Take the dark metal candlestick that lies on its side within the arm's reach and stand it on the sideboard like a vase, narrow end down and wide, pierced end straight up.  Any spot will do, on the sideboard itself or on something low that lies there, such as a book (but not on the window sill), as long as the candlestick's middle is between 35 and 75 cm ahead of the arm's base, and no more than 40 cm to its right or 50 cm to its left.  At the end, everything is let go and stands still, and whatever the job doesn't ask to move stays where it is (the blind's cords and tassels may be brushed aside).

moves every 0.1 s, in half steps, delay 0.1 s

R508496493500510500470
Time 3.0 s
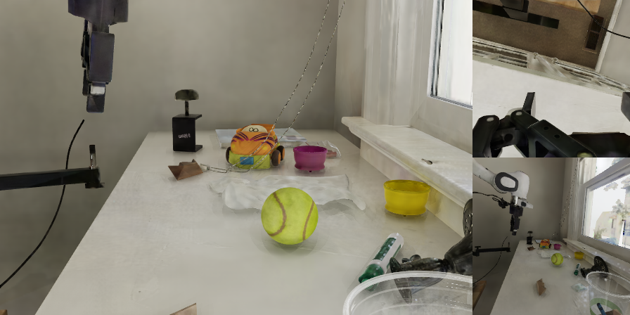C513 R451521432486599509468487594088e354435375

R517492488498520499470
R541480469496548498473
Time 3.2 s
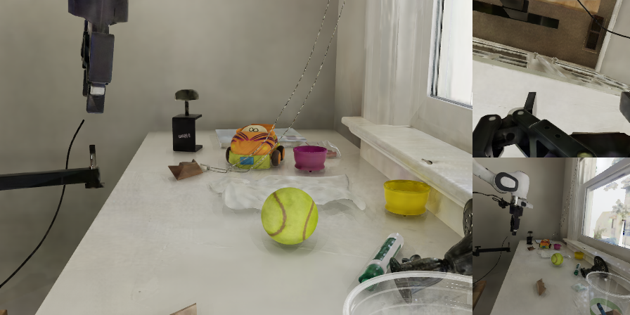C513 R451521431486599509470487595075e354435375

R563470450494572499483
R588460431492592498493
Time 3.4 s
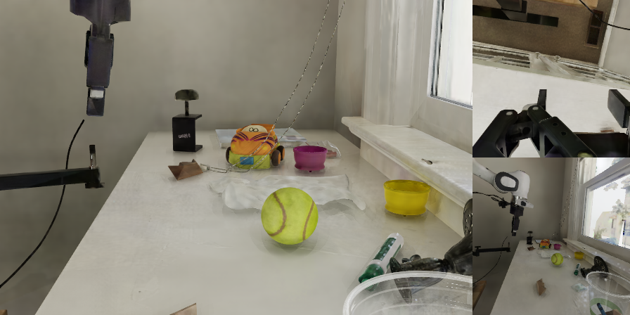C513 R454520429488599510484488598058e353435376

R604456420491602500500
R615460415490604502500
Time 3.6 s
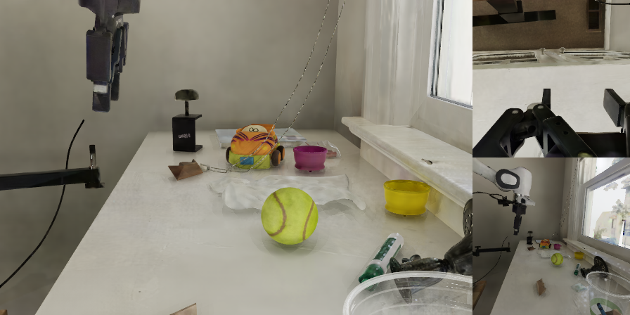C513 R460517423492599511509489599058e354434379

R624466410489604504500
R627474407488604507500
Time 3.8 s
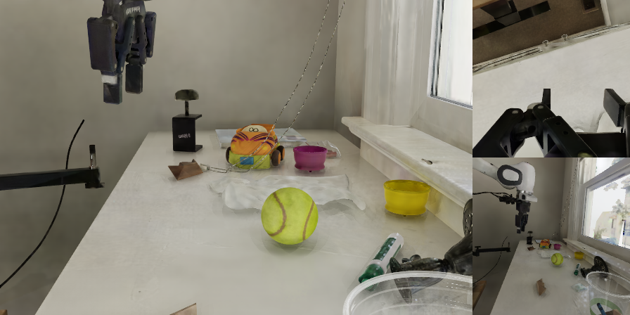C513 R468514416495599512535491593058e356433381

R631478404487602509500
R634482404489602510500
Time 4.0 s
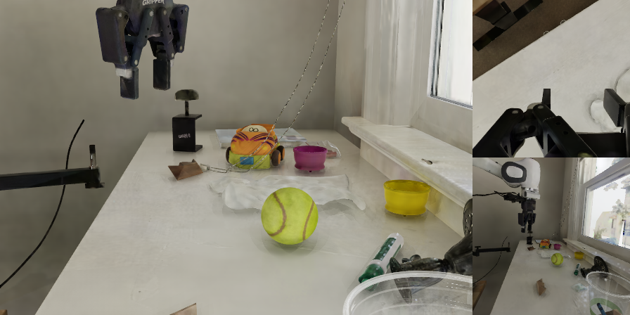C513 R477513409496599511558493581058e362432384

R635486404490600511500
R636490403492600512500
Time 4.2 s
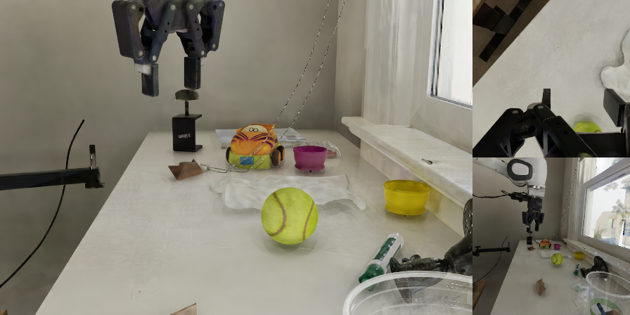C513 R486512402497599510577496564058e369431385

R636492403492600512500
R636496403494600513500
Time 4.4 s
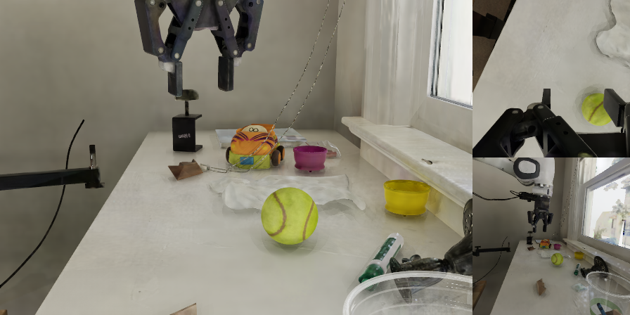C513 R494512395497599510591498542058e377430385

R636498403494602513500
R636504403497602512500
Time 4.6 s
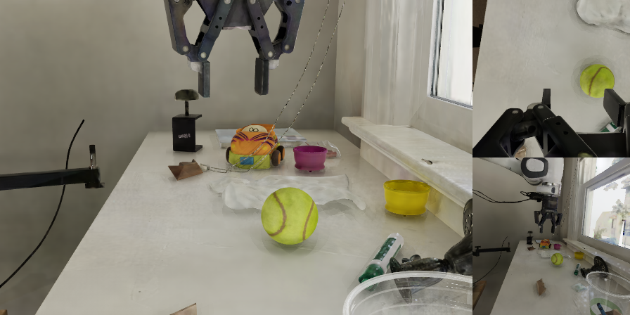C513 R503512388497599510598501518058e386430384

R635508404499604513500
R633514405500606513500
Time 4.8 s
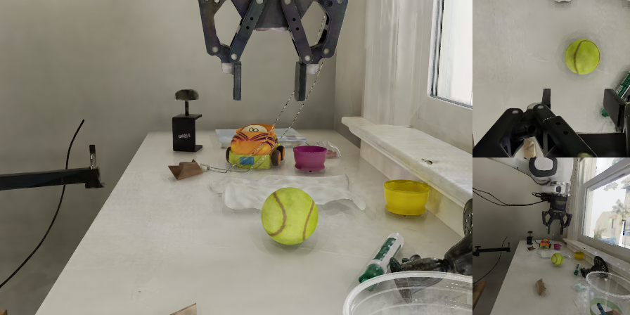C513 R512513381497599511600503492058e394432382

R630516406500608513500
R623524412502612514500
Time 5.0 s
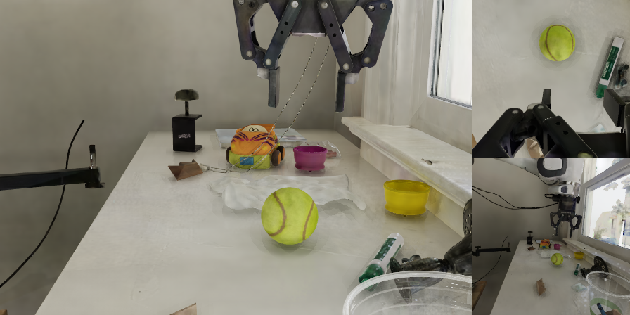C513 R521514374498599513593506465058e402434379

R619528416503614512500
R607534427506616511500
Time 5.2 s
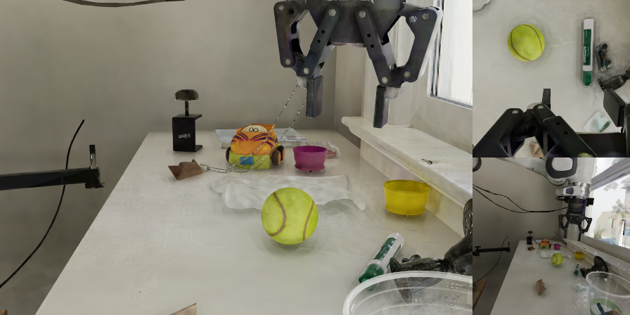C513 R528517368499599514580509440058e410436377

R599538436509616509500
R579536453510606507500
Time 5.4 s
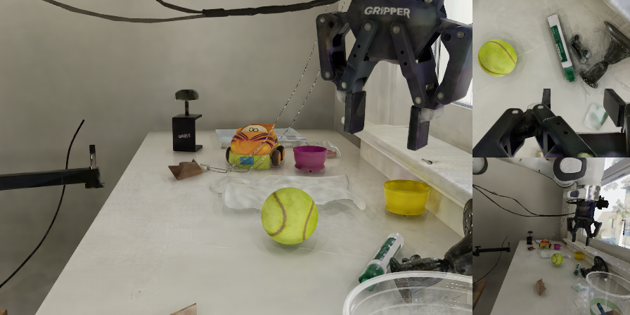C513 R535520362500599514559511420058e416439375

R564532468512594503500
R546520482510570502500
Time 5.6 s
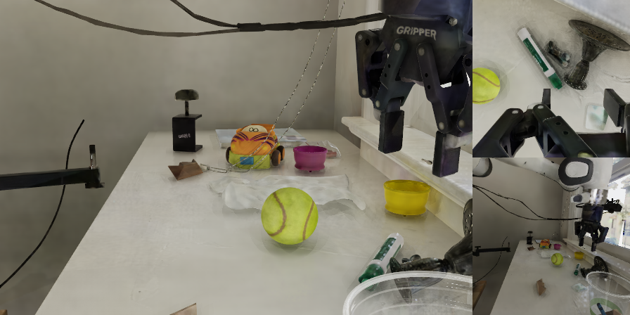C513 R539524358503599516537513408058e420441373

R534510494508552502500
R523498502506532501500
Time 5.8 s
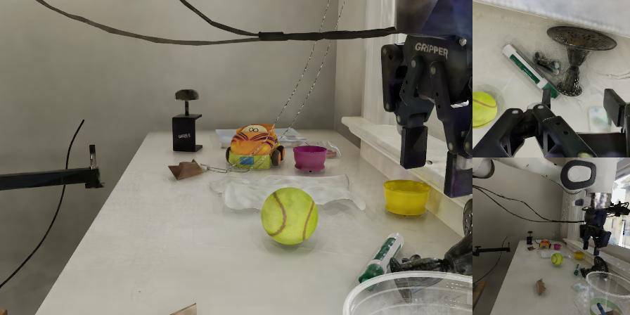C513 R541526357504599516523515404058e421442373

R517492506505520498500
R514490507504510497500
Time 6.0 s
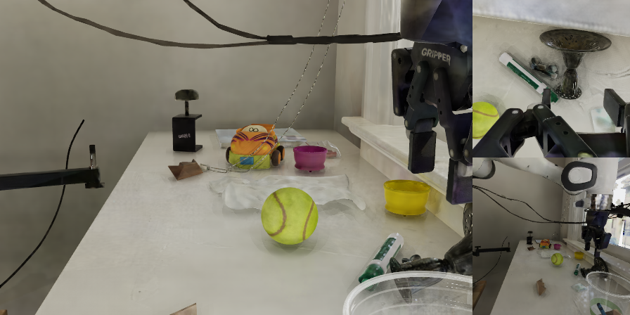C513 R542527357505598517518516403058e422442373

R513492506504508497500
R511492505503506499500
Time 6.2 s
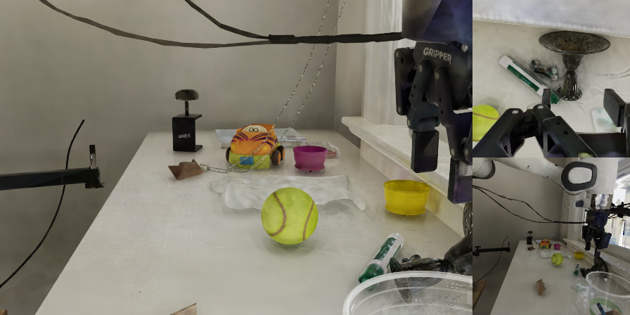C513 R542526357505598517517515403058e422442373

R511492505503506499500
R509492504
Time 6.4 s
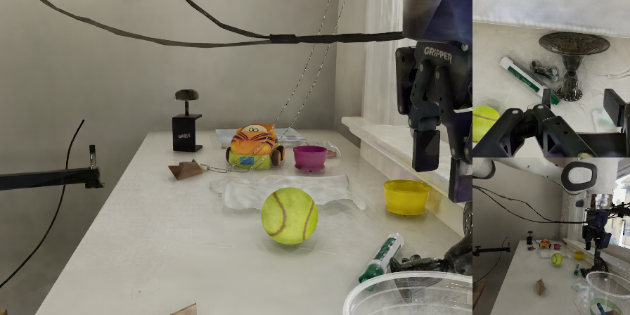C513 R543526357506598517516516403058e422442373

R507496503
R504500502
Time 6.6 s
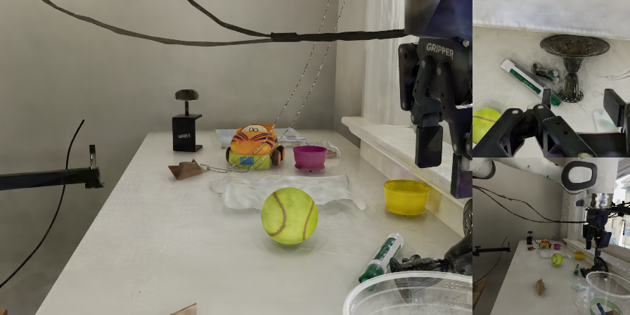C513 R543525358506598517515516402058e422442373

hold
hold
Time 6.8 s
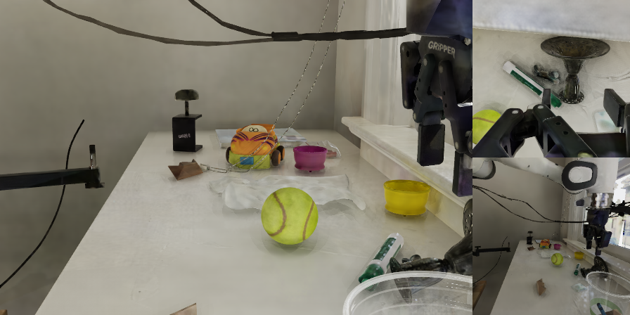C513 R544525358507598517515516402058e422443373

hold
hold
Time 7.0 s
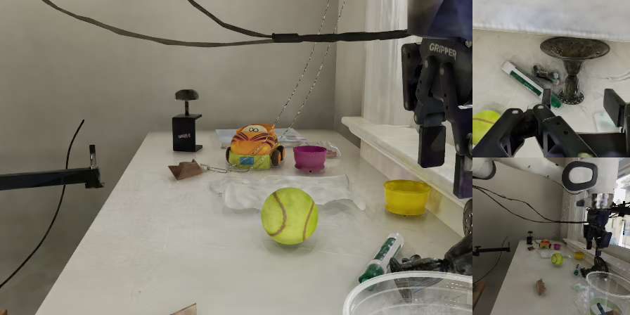C513 R544526358506598517515516402058e422443373

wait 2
R497506501
R496512503
R500530504500498509500
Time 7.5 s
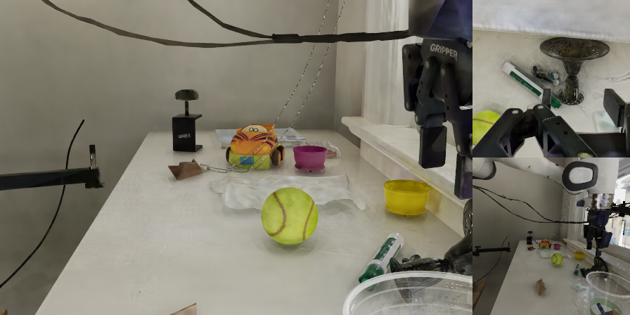C513 R544526358506598517515516402058e423443373

R503544504499496517500
R507554503496494522500
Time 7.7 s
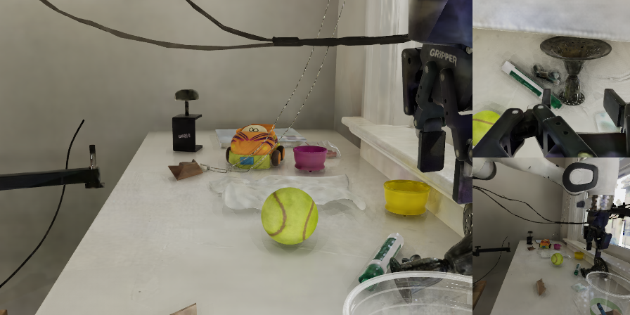C513 R543528359503598518515518403058e424444373

R514560498494494526500
R514560493491494524500
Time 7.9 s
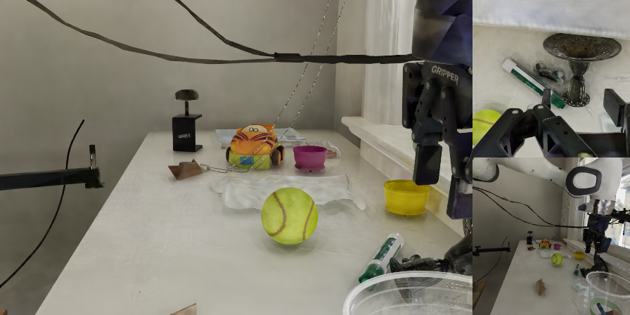C513 R543532360497598519515519403058e428447373

R514560489490494522500e566556511
R508560488491496514500e548540516
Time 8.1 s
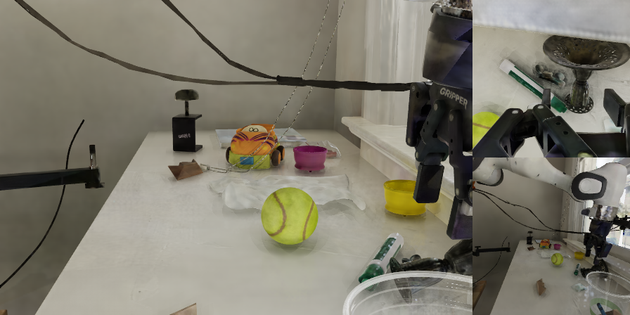C513 R544537360492598519515520403058e433450373

R503556493492496507500
R498550499496496505500
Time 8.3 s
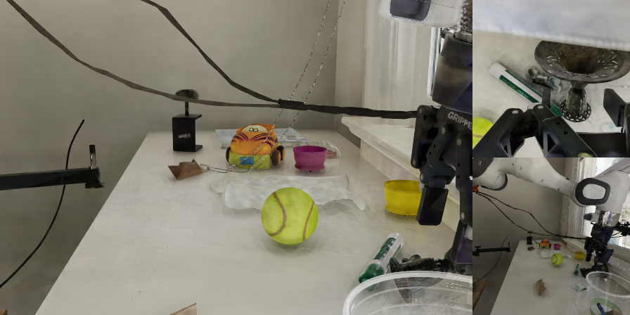C513 R544542360488598516515517403058e436453374

R498542499
R500532496
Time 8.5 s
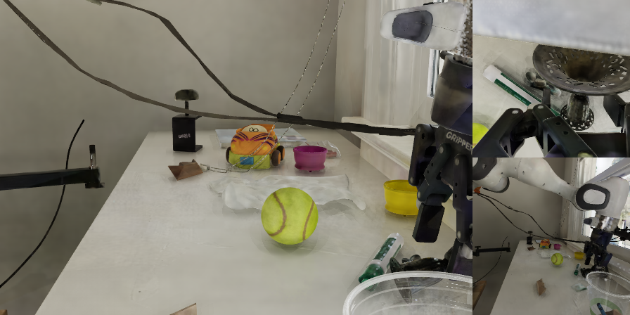C513 R544546361486598515515517403058e437454375

R498524495
R498516495e497496512
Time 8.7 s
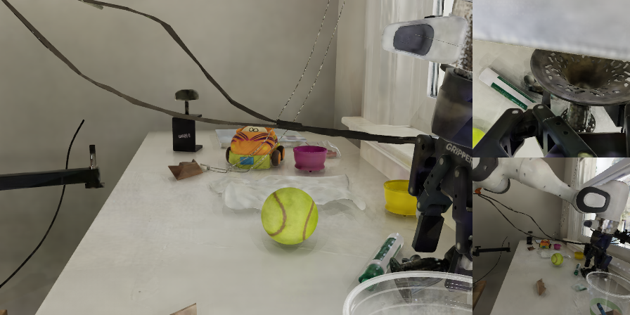C513 R544548360486598515515517403058e438455375

R497510496e494494513
R497506496
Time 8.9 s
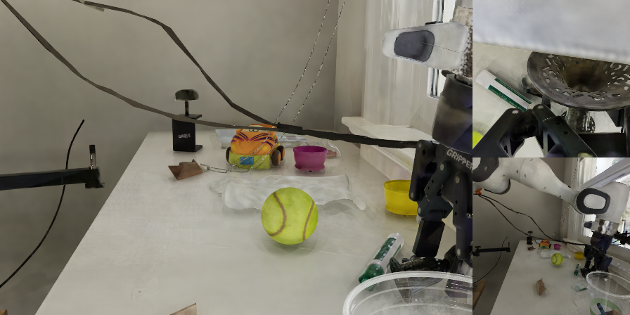C513 R544548360486598515514517402058e438455376

R497506496500496496500
R495506496502496496500
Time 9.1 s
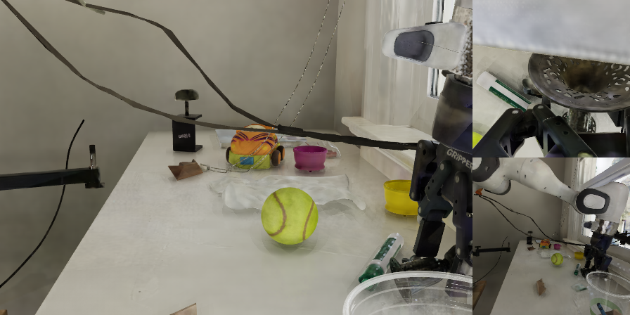C513 R545548361486598514514516402058e438455376

R494506493502496496500
R494506495
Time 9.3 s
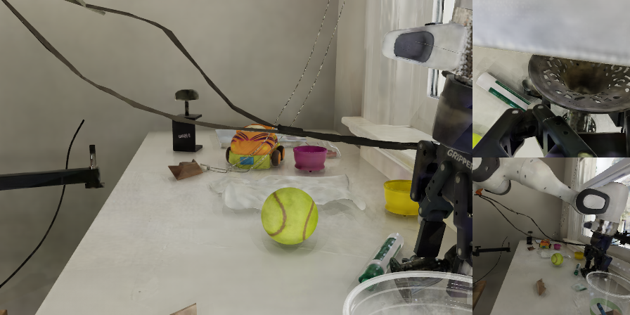C513 R545549360487598515515516402058e438455376

R495502497
R495498502
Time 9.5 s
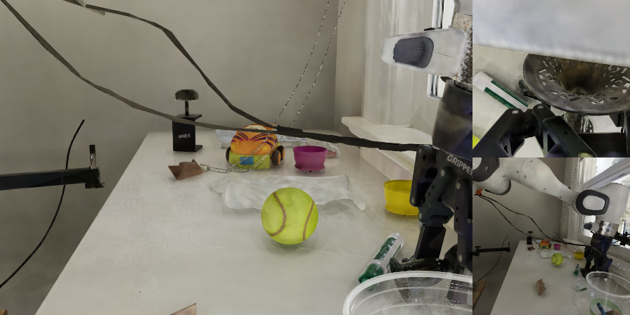C513 R545550360487598515515517403058e438455376

R495494502
R495492502
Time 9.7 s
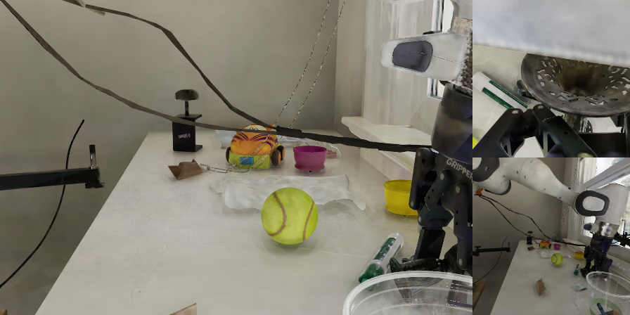C513 R545550360487598515516517403058e438455376

R496492503
R496494503
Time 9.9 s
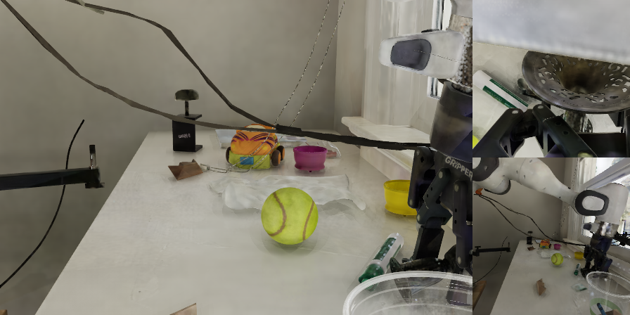C513 R544549360488598515516517403058e438455376

hold
hold
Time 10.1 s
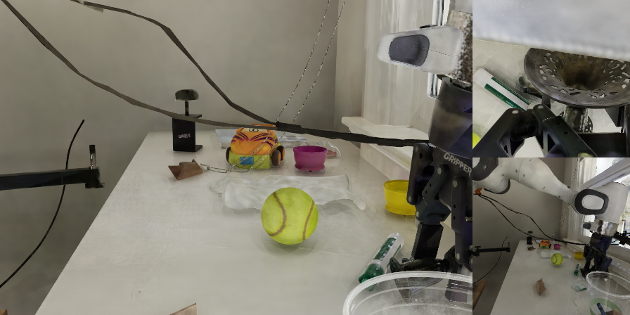C513 R544548360488598515516517403058e437454376

hold
R501502503
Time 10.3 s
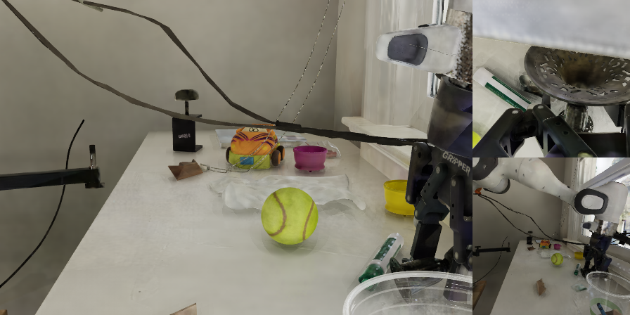C513 R544548360488598515516517403058e437454376

hold
hold
hold
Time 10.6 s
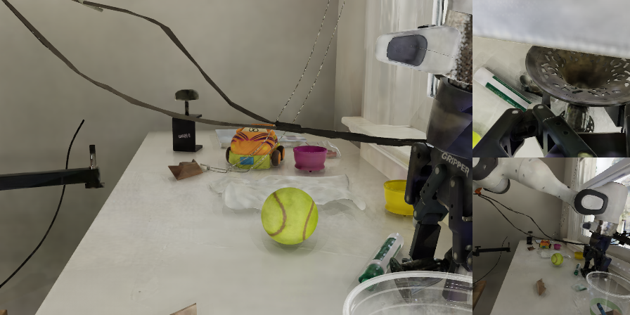C513 R544549360487598515516517403058e437454376

hold
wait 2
R503502499500500500460
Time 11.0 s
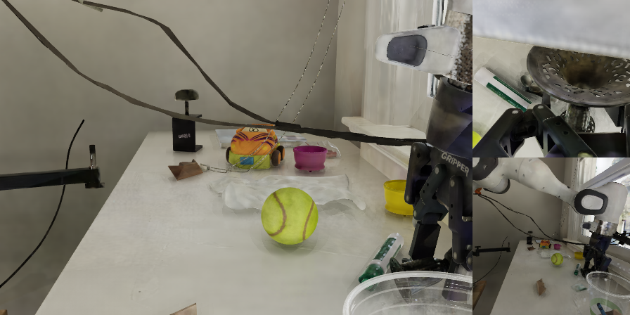C513 R544549360487598515516517403058e437454376

R503502499500500500460
R503502499500500500460
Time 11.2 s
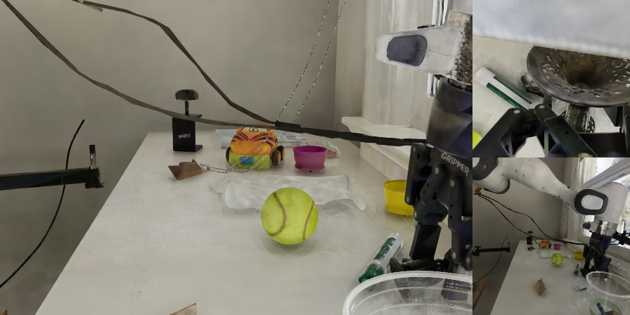C513 R544549360487598515516517403046e437454376

R504502497500500500460
R504502497500500500464
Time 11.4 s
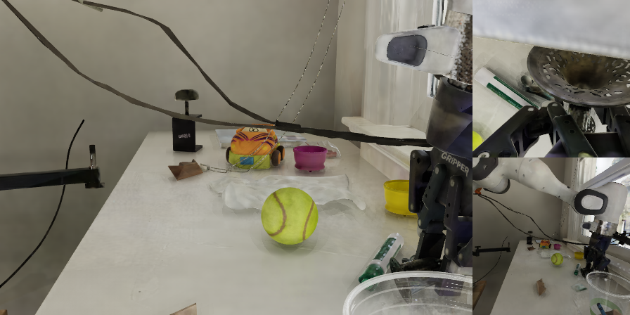C513 R544549360487598515516517403026e437454376

R502502496500500500474
R502502496500500500478
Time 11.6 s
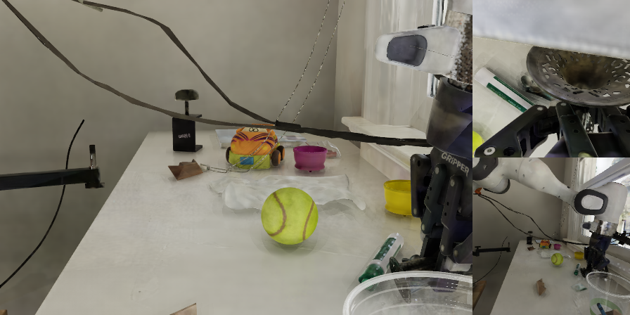C513 R544549360487598515516517403022e437454376

R502502496500500500478
R502502496500500500478
R503502499
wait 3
R500488500
R497476501
R478454514512488497490
R458432524524478496490
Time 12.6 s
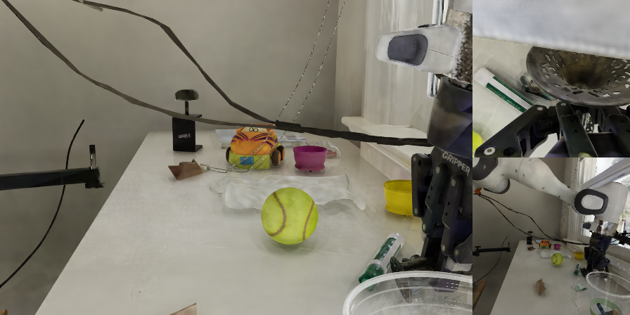C513 R544548360488598515517517403022e437454376

R426424540543466489490
R397424549554458483490
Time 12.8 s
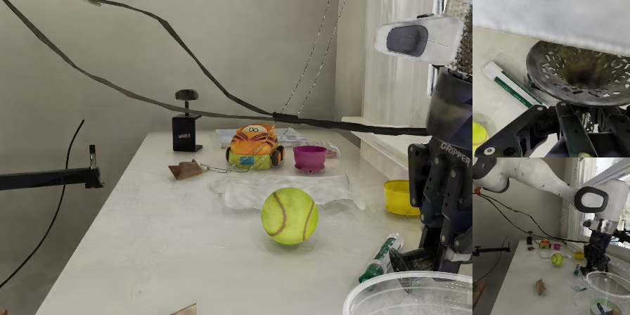C513 R543544362489597522525525406022e435452375

R376436557561454473490
R365450563563452465490
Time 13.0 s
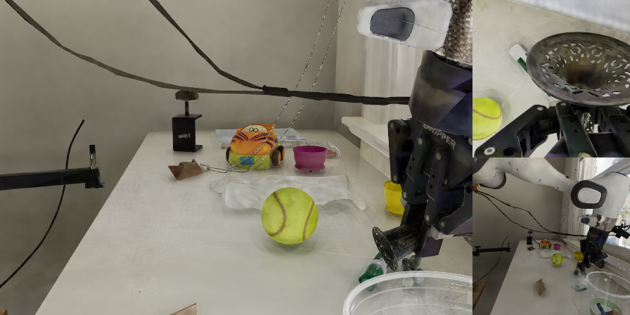C513 R537539365491593536537536414022e430448373

R360464569560456457490
R358472573559460450490
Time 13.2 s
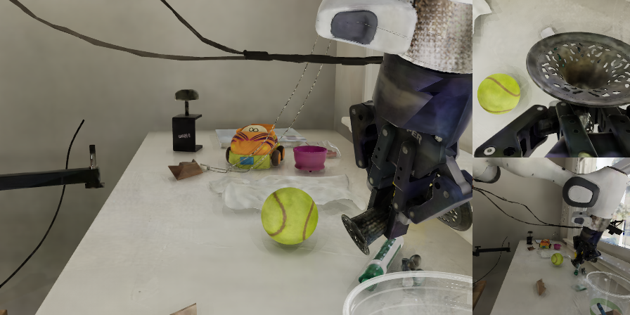C513 R530537369495587550551545427022e423443371

R360480573554466441490
R362484572548474434490
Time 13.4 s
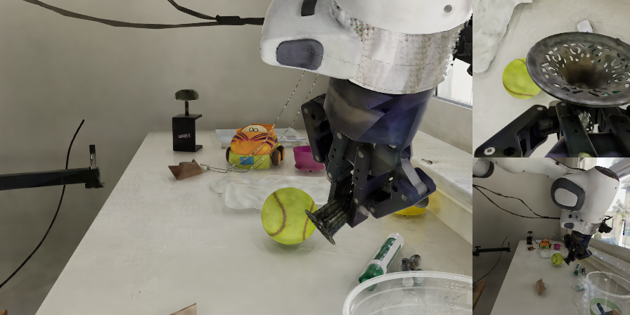C513 R522536374500578563564548440022e416440371

R364490569543482427490
R361494570536488422490
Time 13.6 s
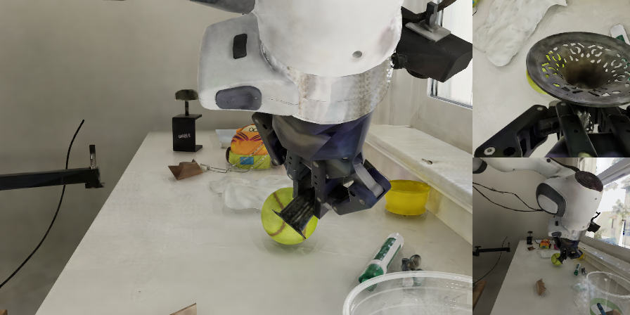C513 R514535378509568573575543450022e409436372

R362498568528494421490
R364500564524500421490
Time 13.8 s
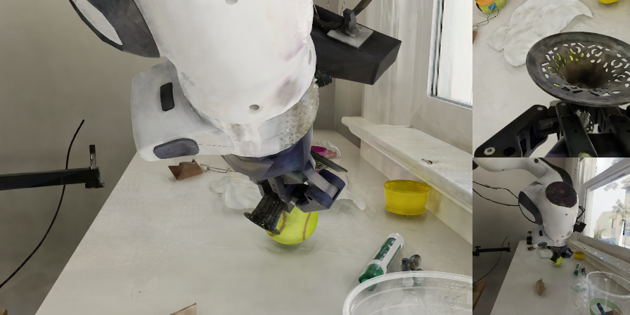C513 R507536382520558579584531456022e401434373

R375502559517506431490
R390504552511508439490
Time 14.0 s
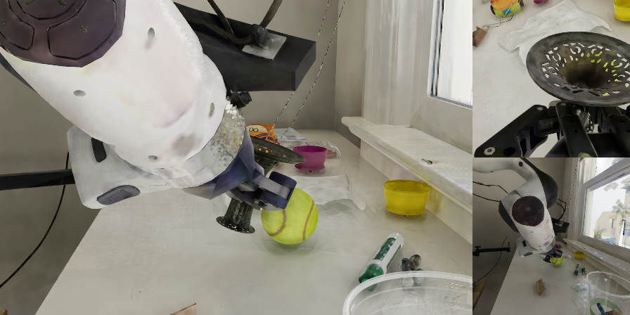C513 R499537386530549582589517458022e394432375

R413504539505508456490
R435502529503508470490
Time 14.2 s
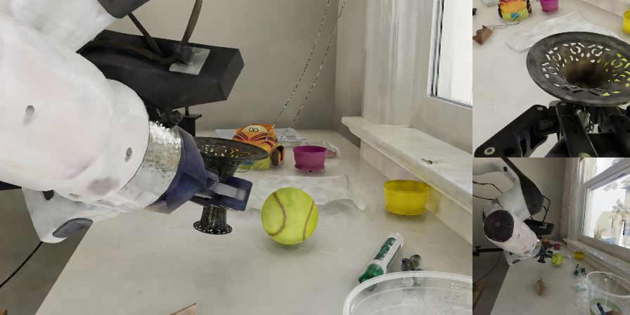C513 R493539389537543582590506456022e389431376

R458496518502506486490
R474490512502504492490
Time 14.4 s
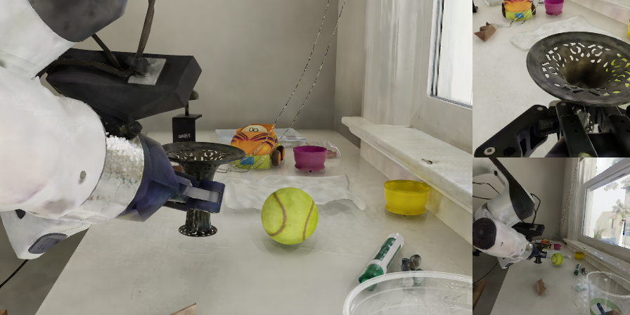C513 R490540390540541582589502455022e387431376

R483488508
R486488507
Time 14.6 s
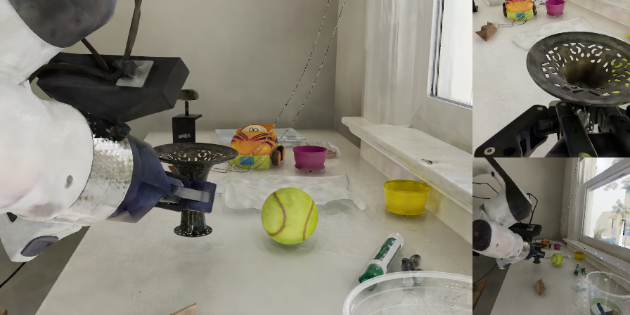C513 R489540391541540582589500455022e385430377

R486490507
R486490507
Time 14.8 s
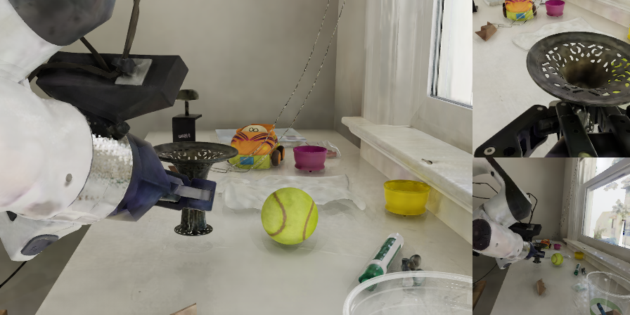C513 R489539391541540582589500455022e385430377

R487492505
R491492505
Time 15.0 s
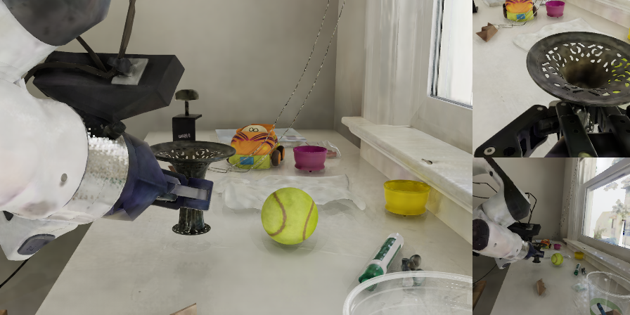C513 R488539391542540582589500454022e384430377

R496494505
R497498505
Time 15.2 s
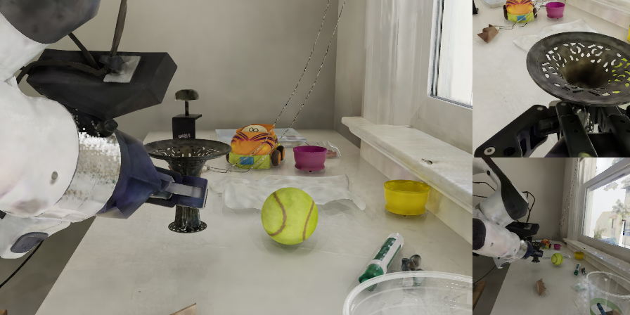C513 R487538391543539582589500454022e382430378

R500500504
R502502501
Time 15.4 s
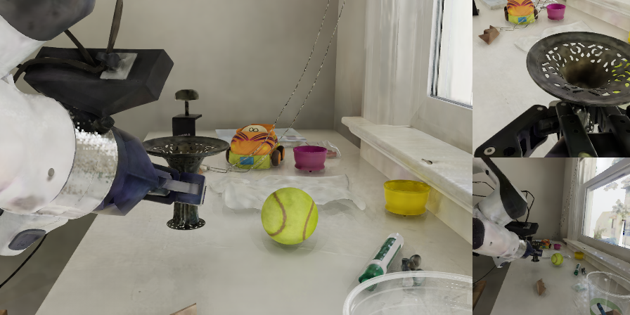C513 R487538392543539582589499454022e382430378

R503504499
R504504497
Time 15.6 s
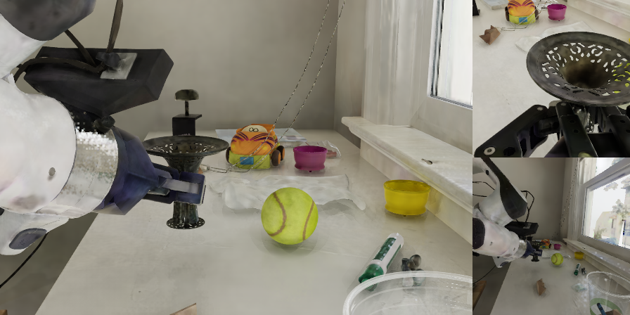C513 R487538392542539582589499454022e381430378

R504502497
R503502499
R503502499
R503502499
R503502499
hold
R503514499
R503526499
R503536499
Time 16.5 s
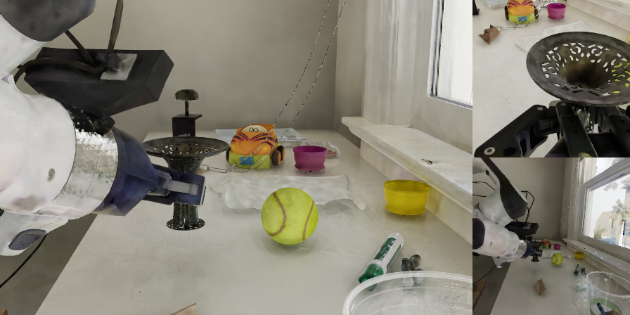C513 R487539392543539582589500454022e382430377

R504540500
R504538500
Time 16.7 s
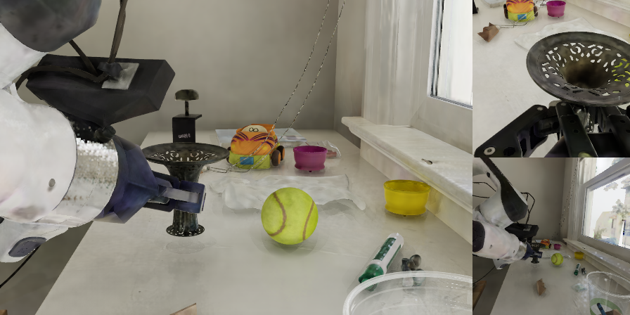C513 R487541392542539582588501453022e384430377

R504534500
R505526498
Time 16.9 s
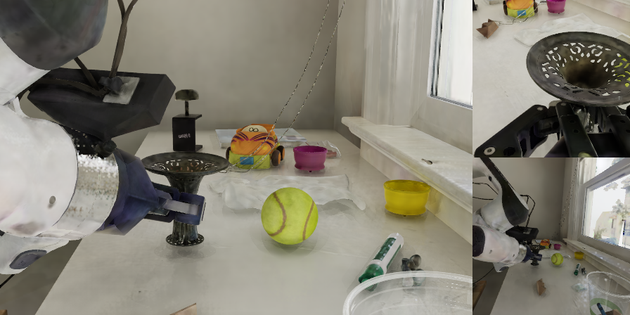C513 R487544392542539582588502453022e386431376

R506518496
R506512496
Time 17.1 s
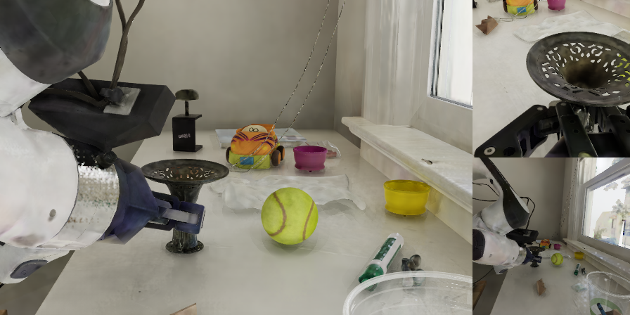C513 R487545392542539582588501453022e388431376

R504510497
R504510497
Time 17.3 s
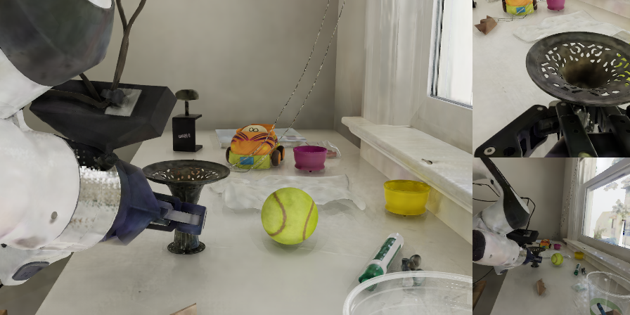C513 R487545392543539582588501453022e388431376

R502510496
R502510496
R501510498
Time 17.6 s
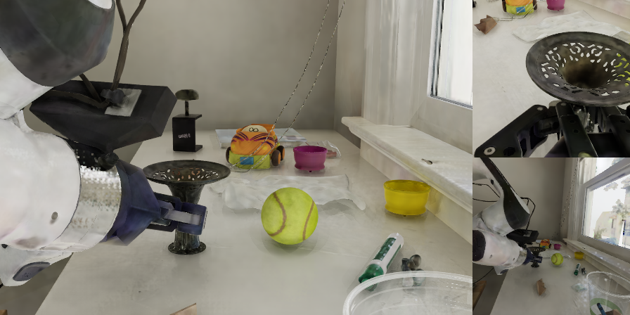C513 R487545392543539582589500454022e388431376

R501510498
R500510500
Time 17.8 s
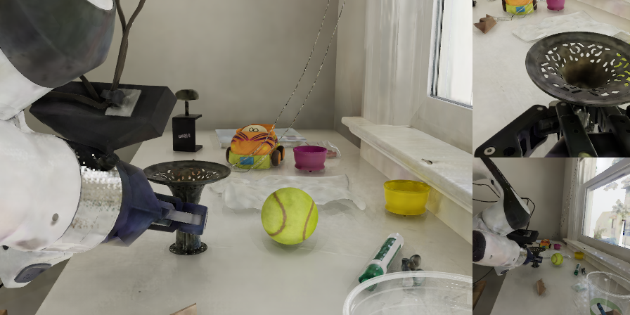C513 R488545392543539582589500454022e389431375

R498510499
R498510499
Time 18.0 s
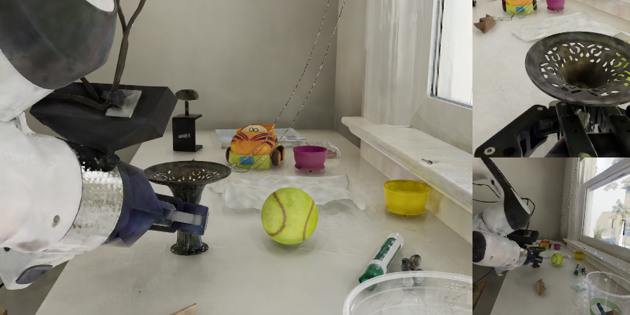C513 R488545392543539582589499454022e389431375

R496510500
R496510500
R496510500
R496510500
R496510500
R496508500499500502530
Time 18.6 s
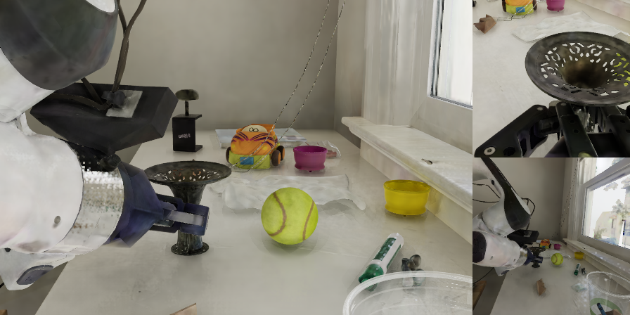C513 R488545392543539582589499454022e389431375

R496508500499500502530
R496508500499500502530
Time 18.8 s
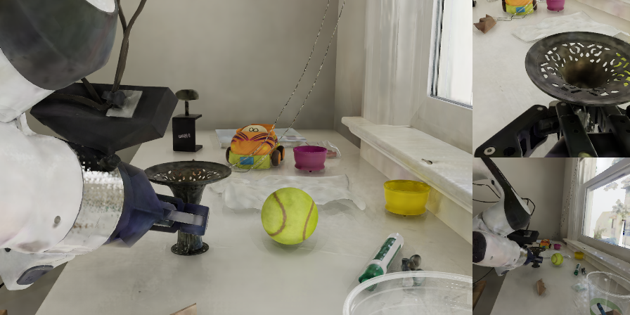C513 R488546392543539582589500454031e390431375

R497502501500500500521
R495486491500500500512
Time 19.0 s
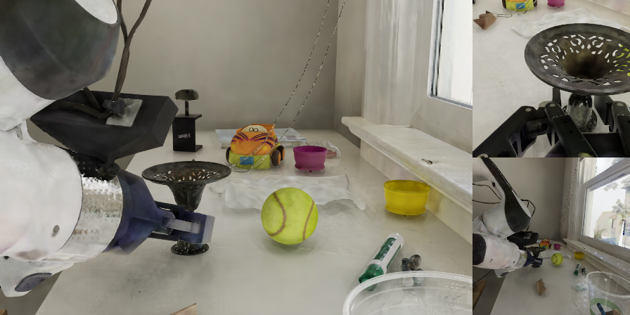C513 R487548392542539582589501454049e391431375

R491476481
R477458454
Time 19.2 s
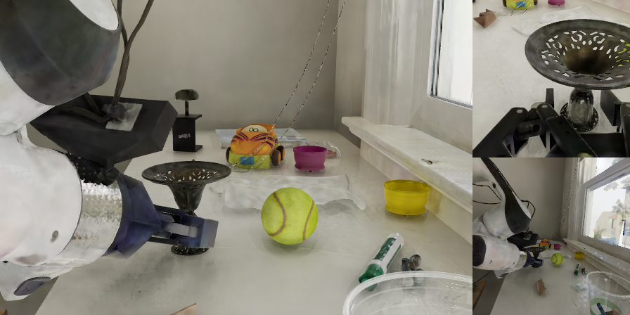C513 R488548391543539581589501453052e391431375

R461444433
R450424419
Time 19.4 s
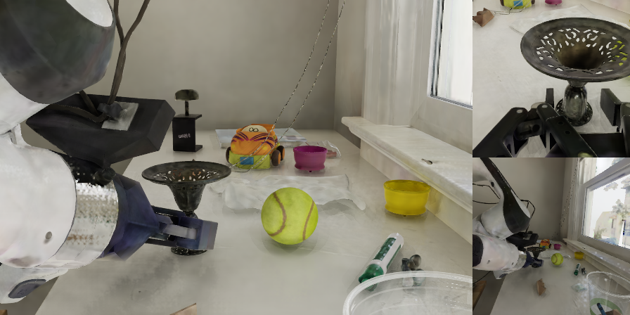C513 R486547387543540581589499454052e390431374

R444408416
R453412436
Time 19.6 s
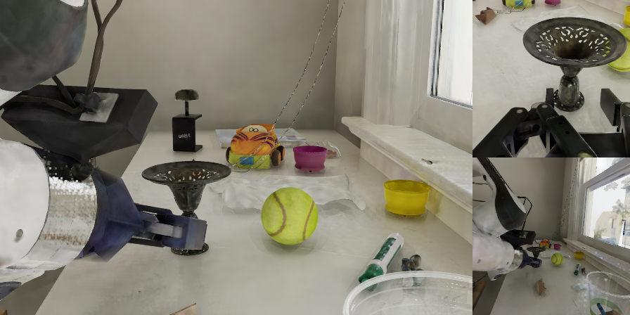C513 R484543380543540581588498453052e387431374

R460422459
R470444484
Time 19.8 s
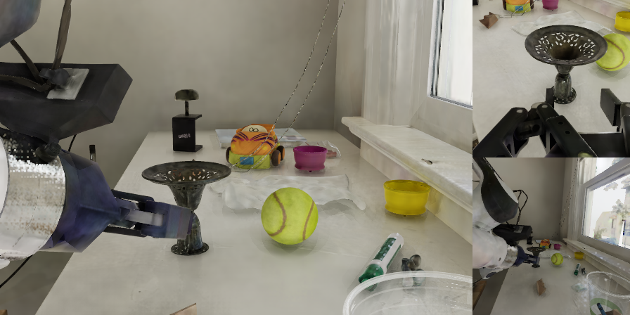C513 R482538374545539581588498453052e383431374

R474462499502496505500
R478474505502496505500
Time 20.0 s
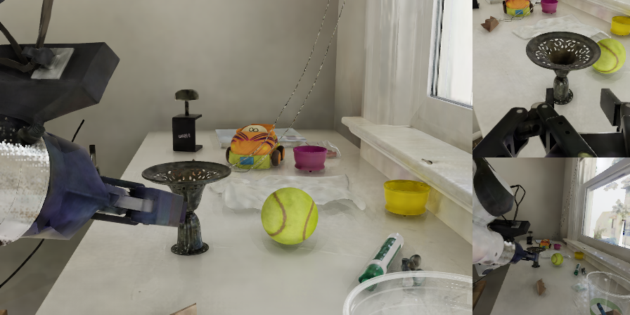C513 R481536374545539581588497453052e381430375

R480478506502496505500
R480478506504496506500
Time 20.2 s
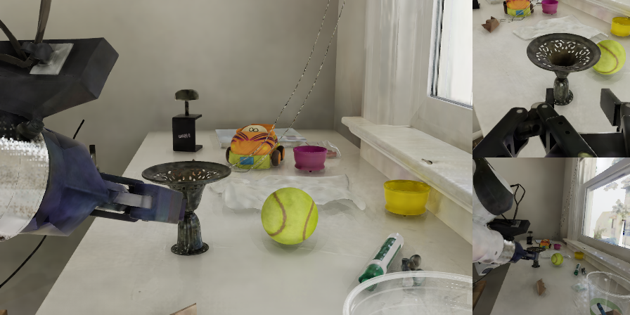C513 R481536374545539581588497453052e381430375

R480478506504496506500
R484480501
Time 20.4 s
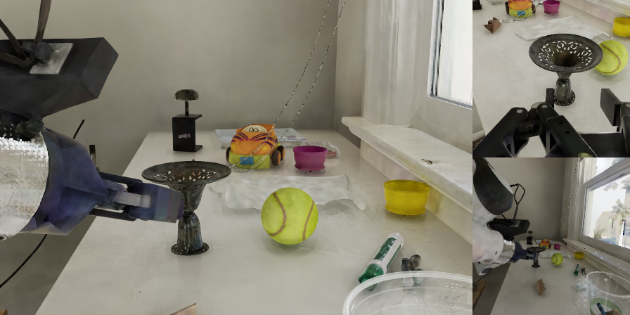C513 R480535374543539582589499454052e380430375

R489484499
R496490500
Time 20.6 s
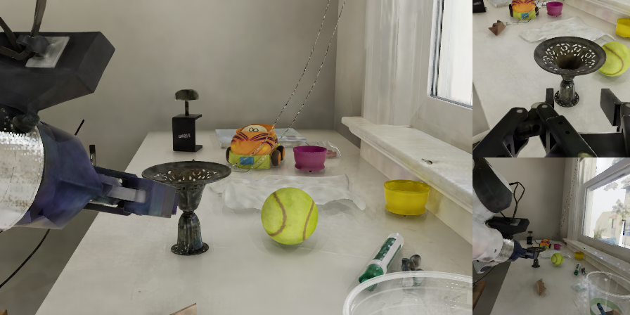C513 R479534374542539582589500454052e379430376

R498498504
R498502504
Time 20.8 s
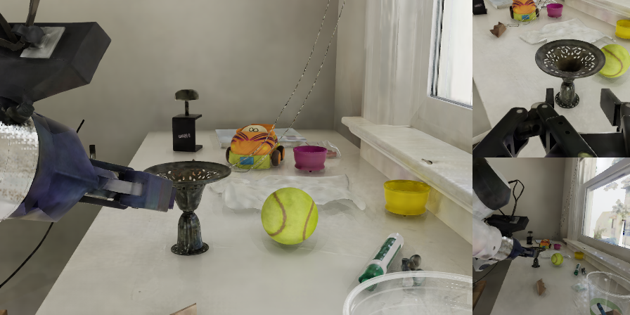C513 R479533374542539582589500454052e378430376

R500506504
R498506504
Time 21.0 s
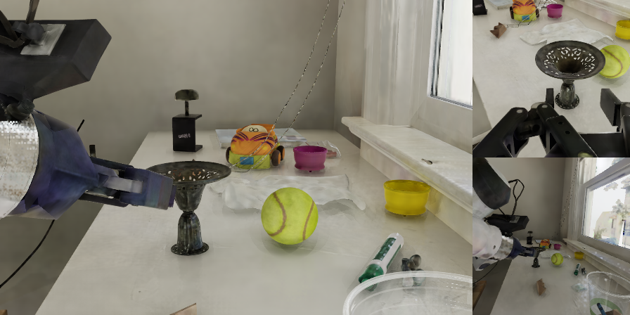C513 R479533374542539582589500454052e378430376

R499506502
R500506500
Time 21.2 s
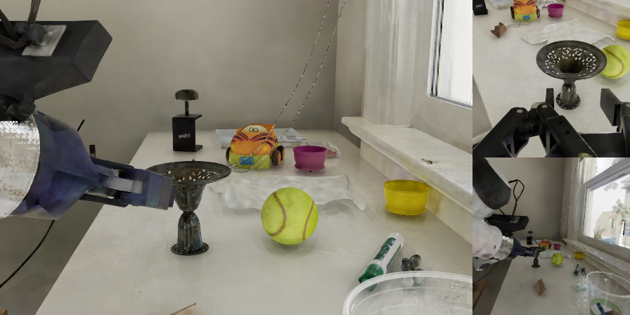C513 R478533374542539582589501454052e378430376

R501504498
R503504499
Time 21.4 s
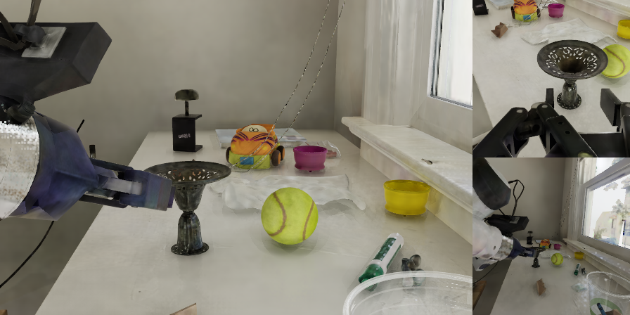C513 R478533375542539582589501454052e378430376

hold
hold
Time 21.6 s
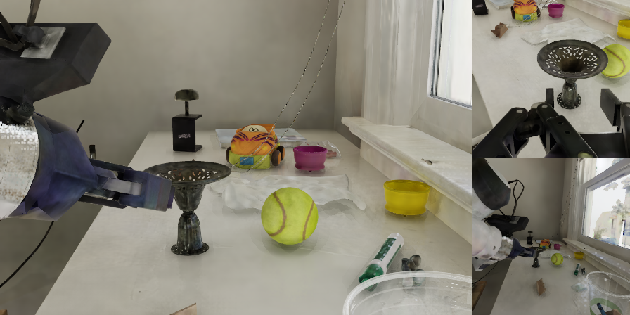C513 R478533375542539582589501454052e378430376

hold
R503502499
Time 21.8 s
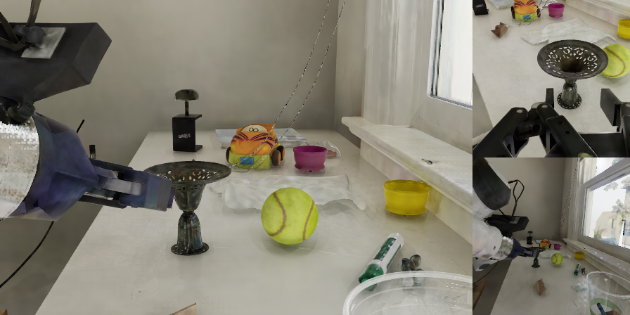C513 R478533375542539582589501454052e378430376

R504502497
R503502499
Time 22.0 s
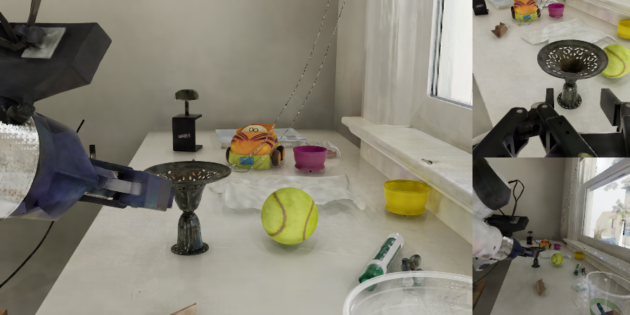C513 R478533375542539582589501454052e378430376

R504502497
hold
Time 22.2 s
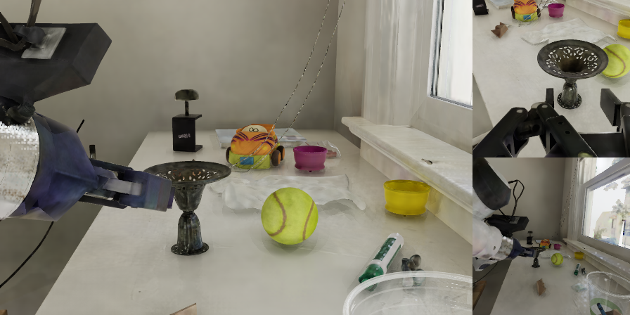C513 R478533375542539582589501454052e378430376

hold
hold
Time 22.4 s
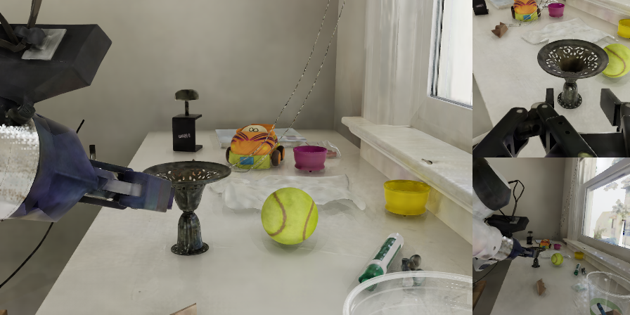C513 R478533375542539582589501454052e378430376

done
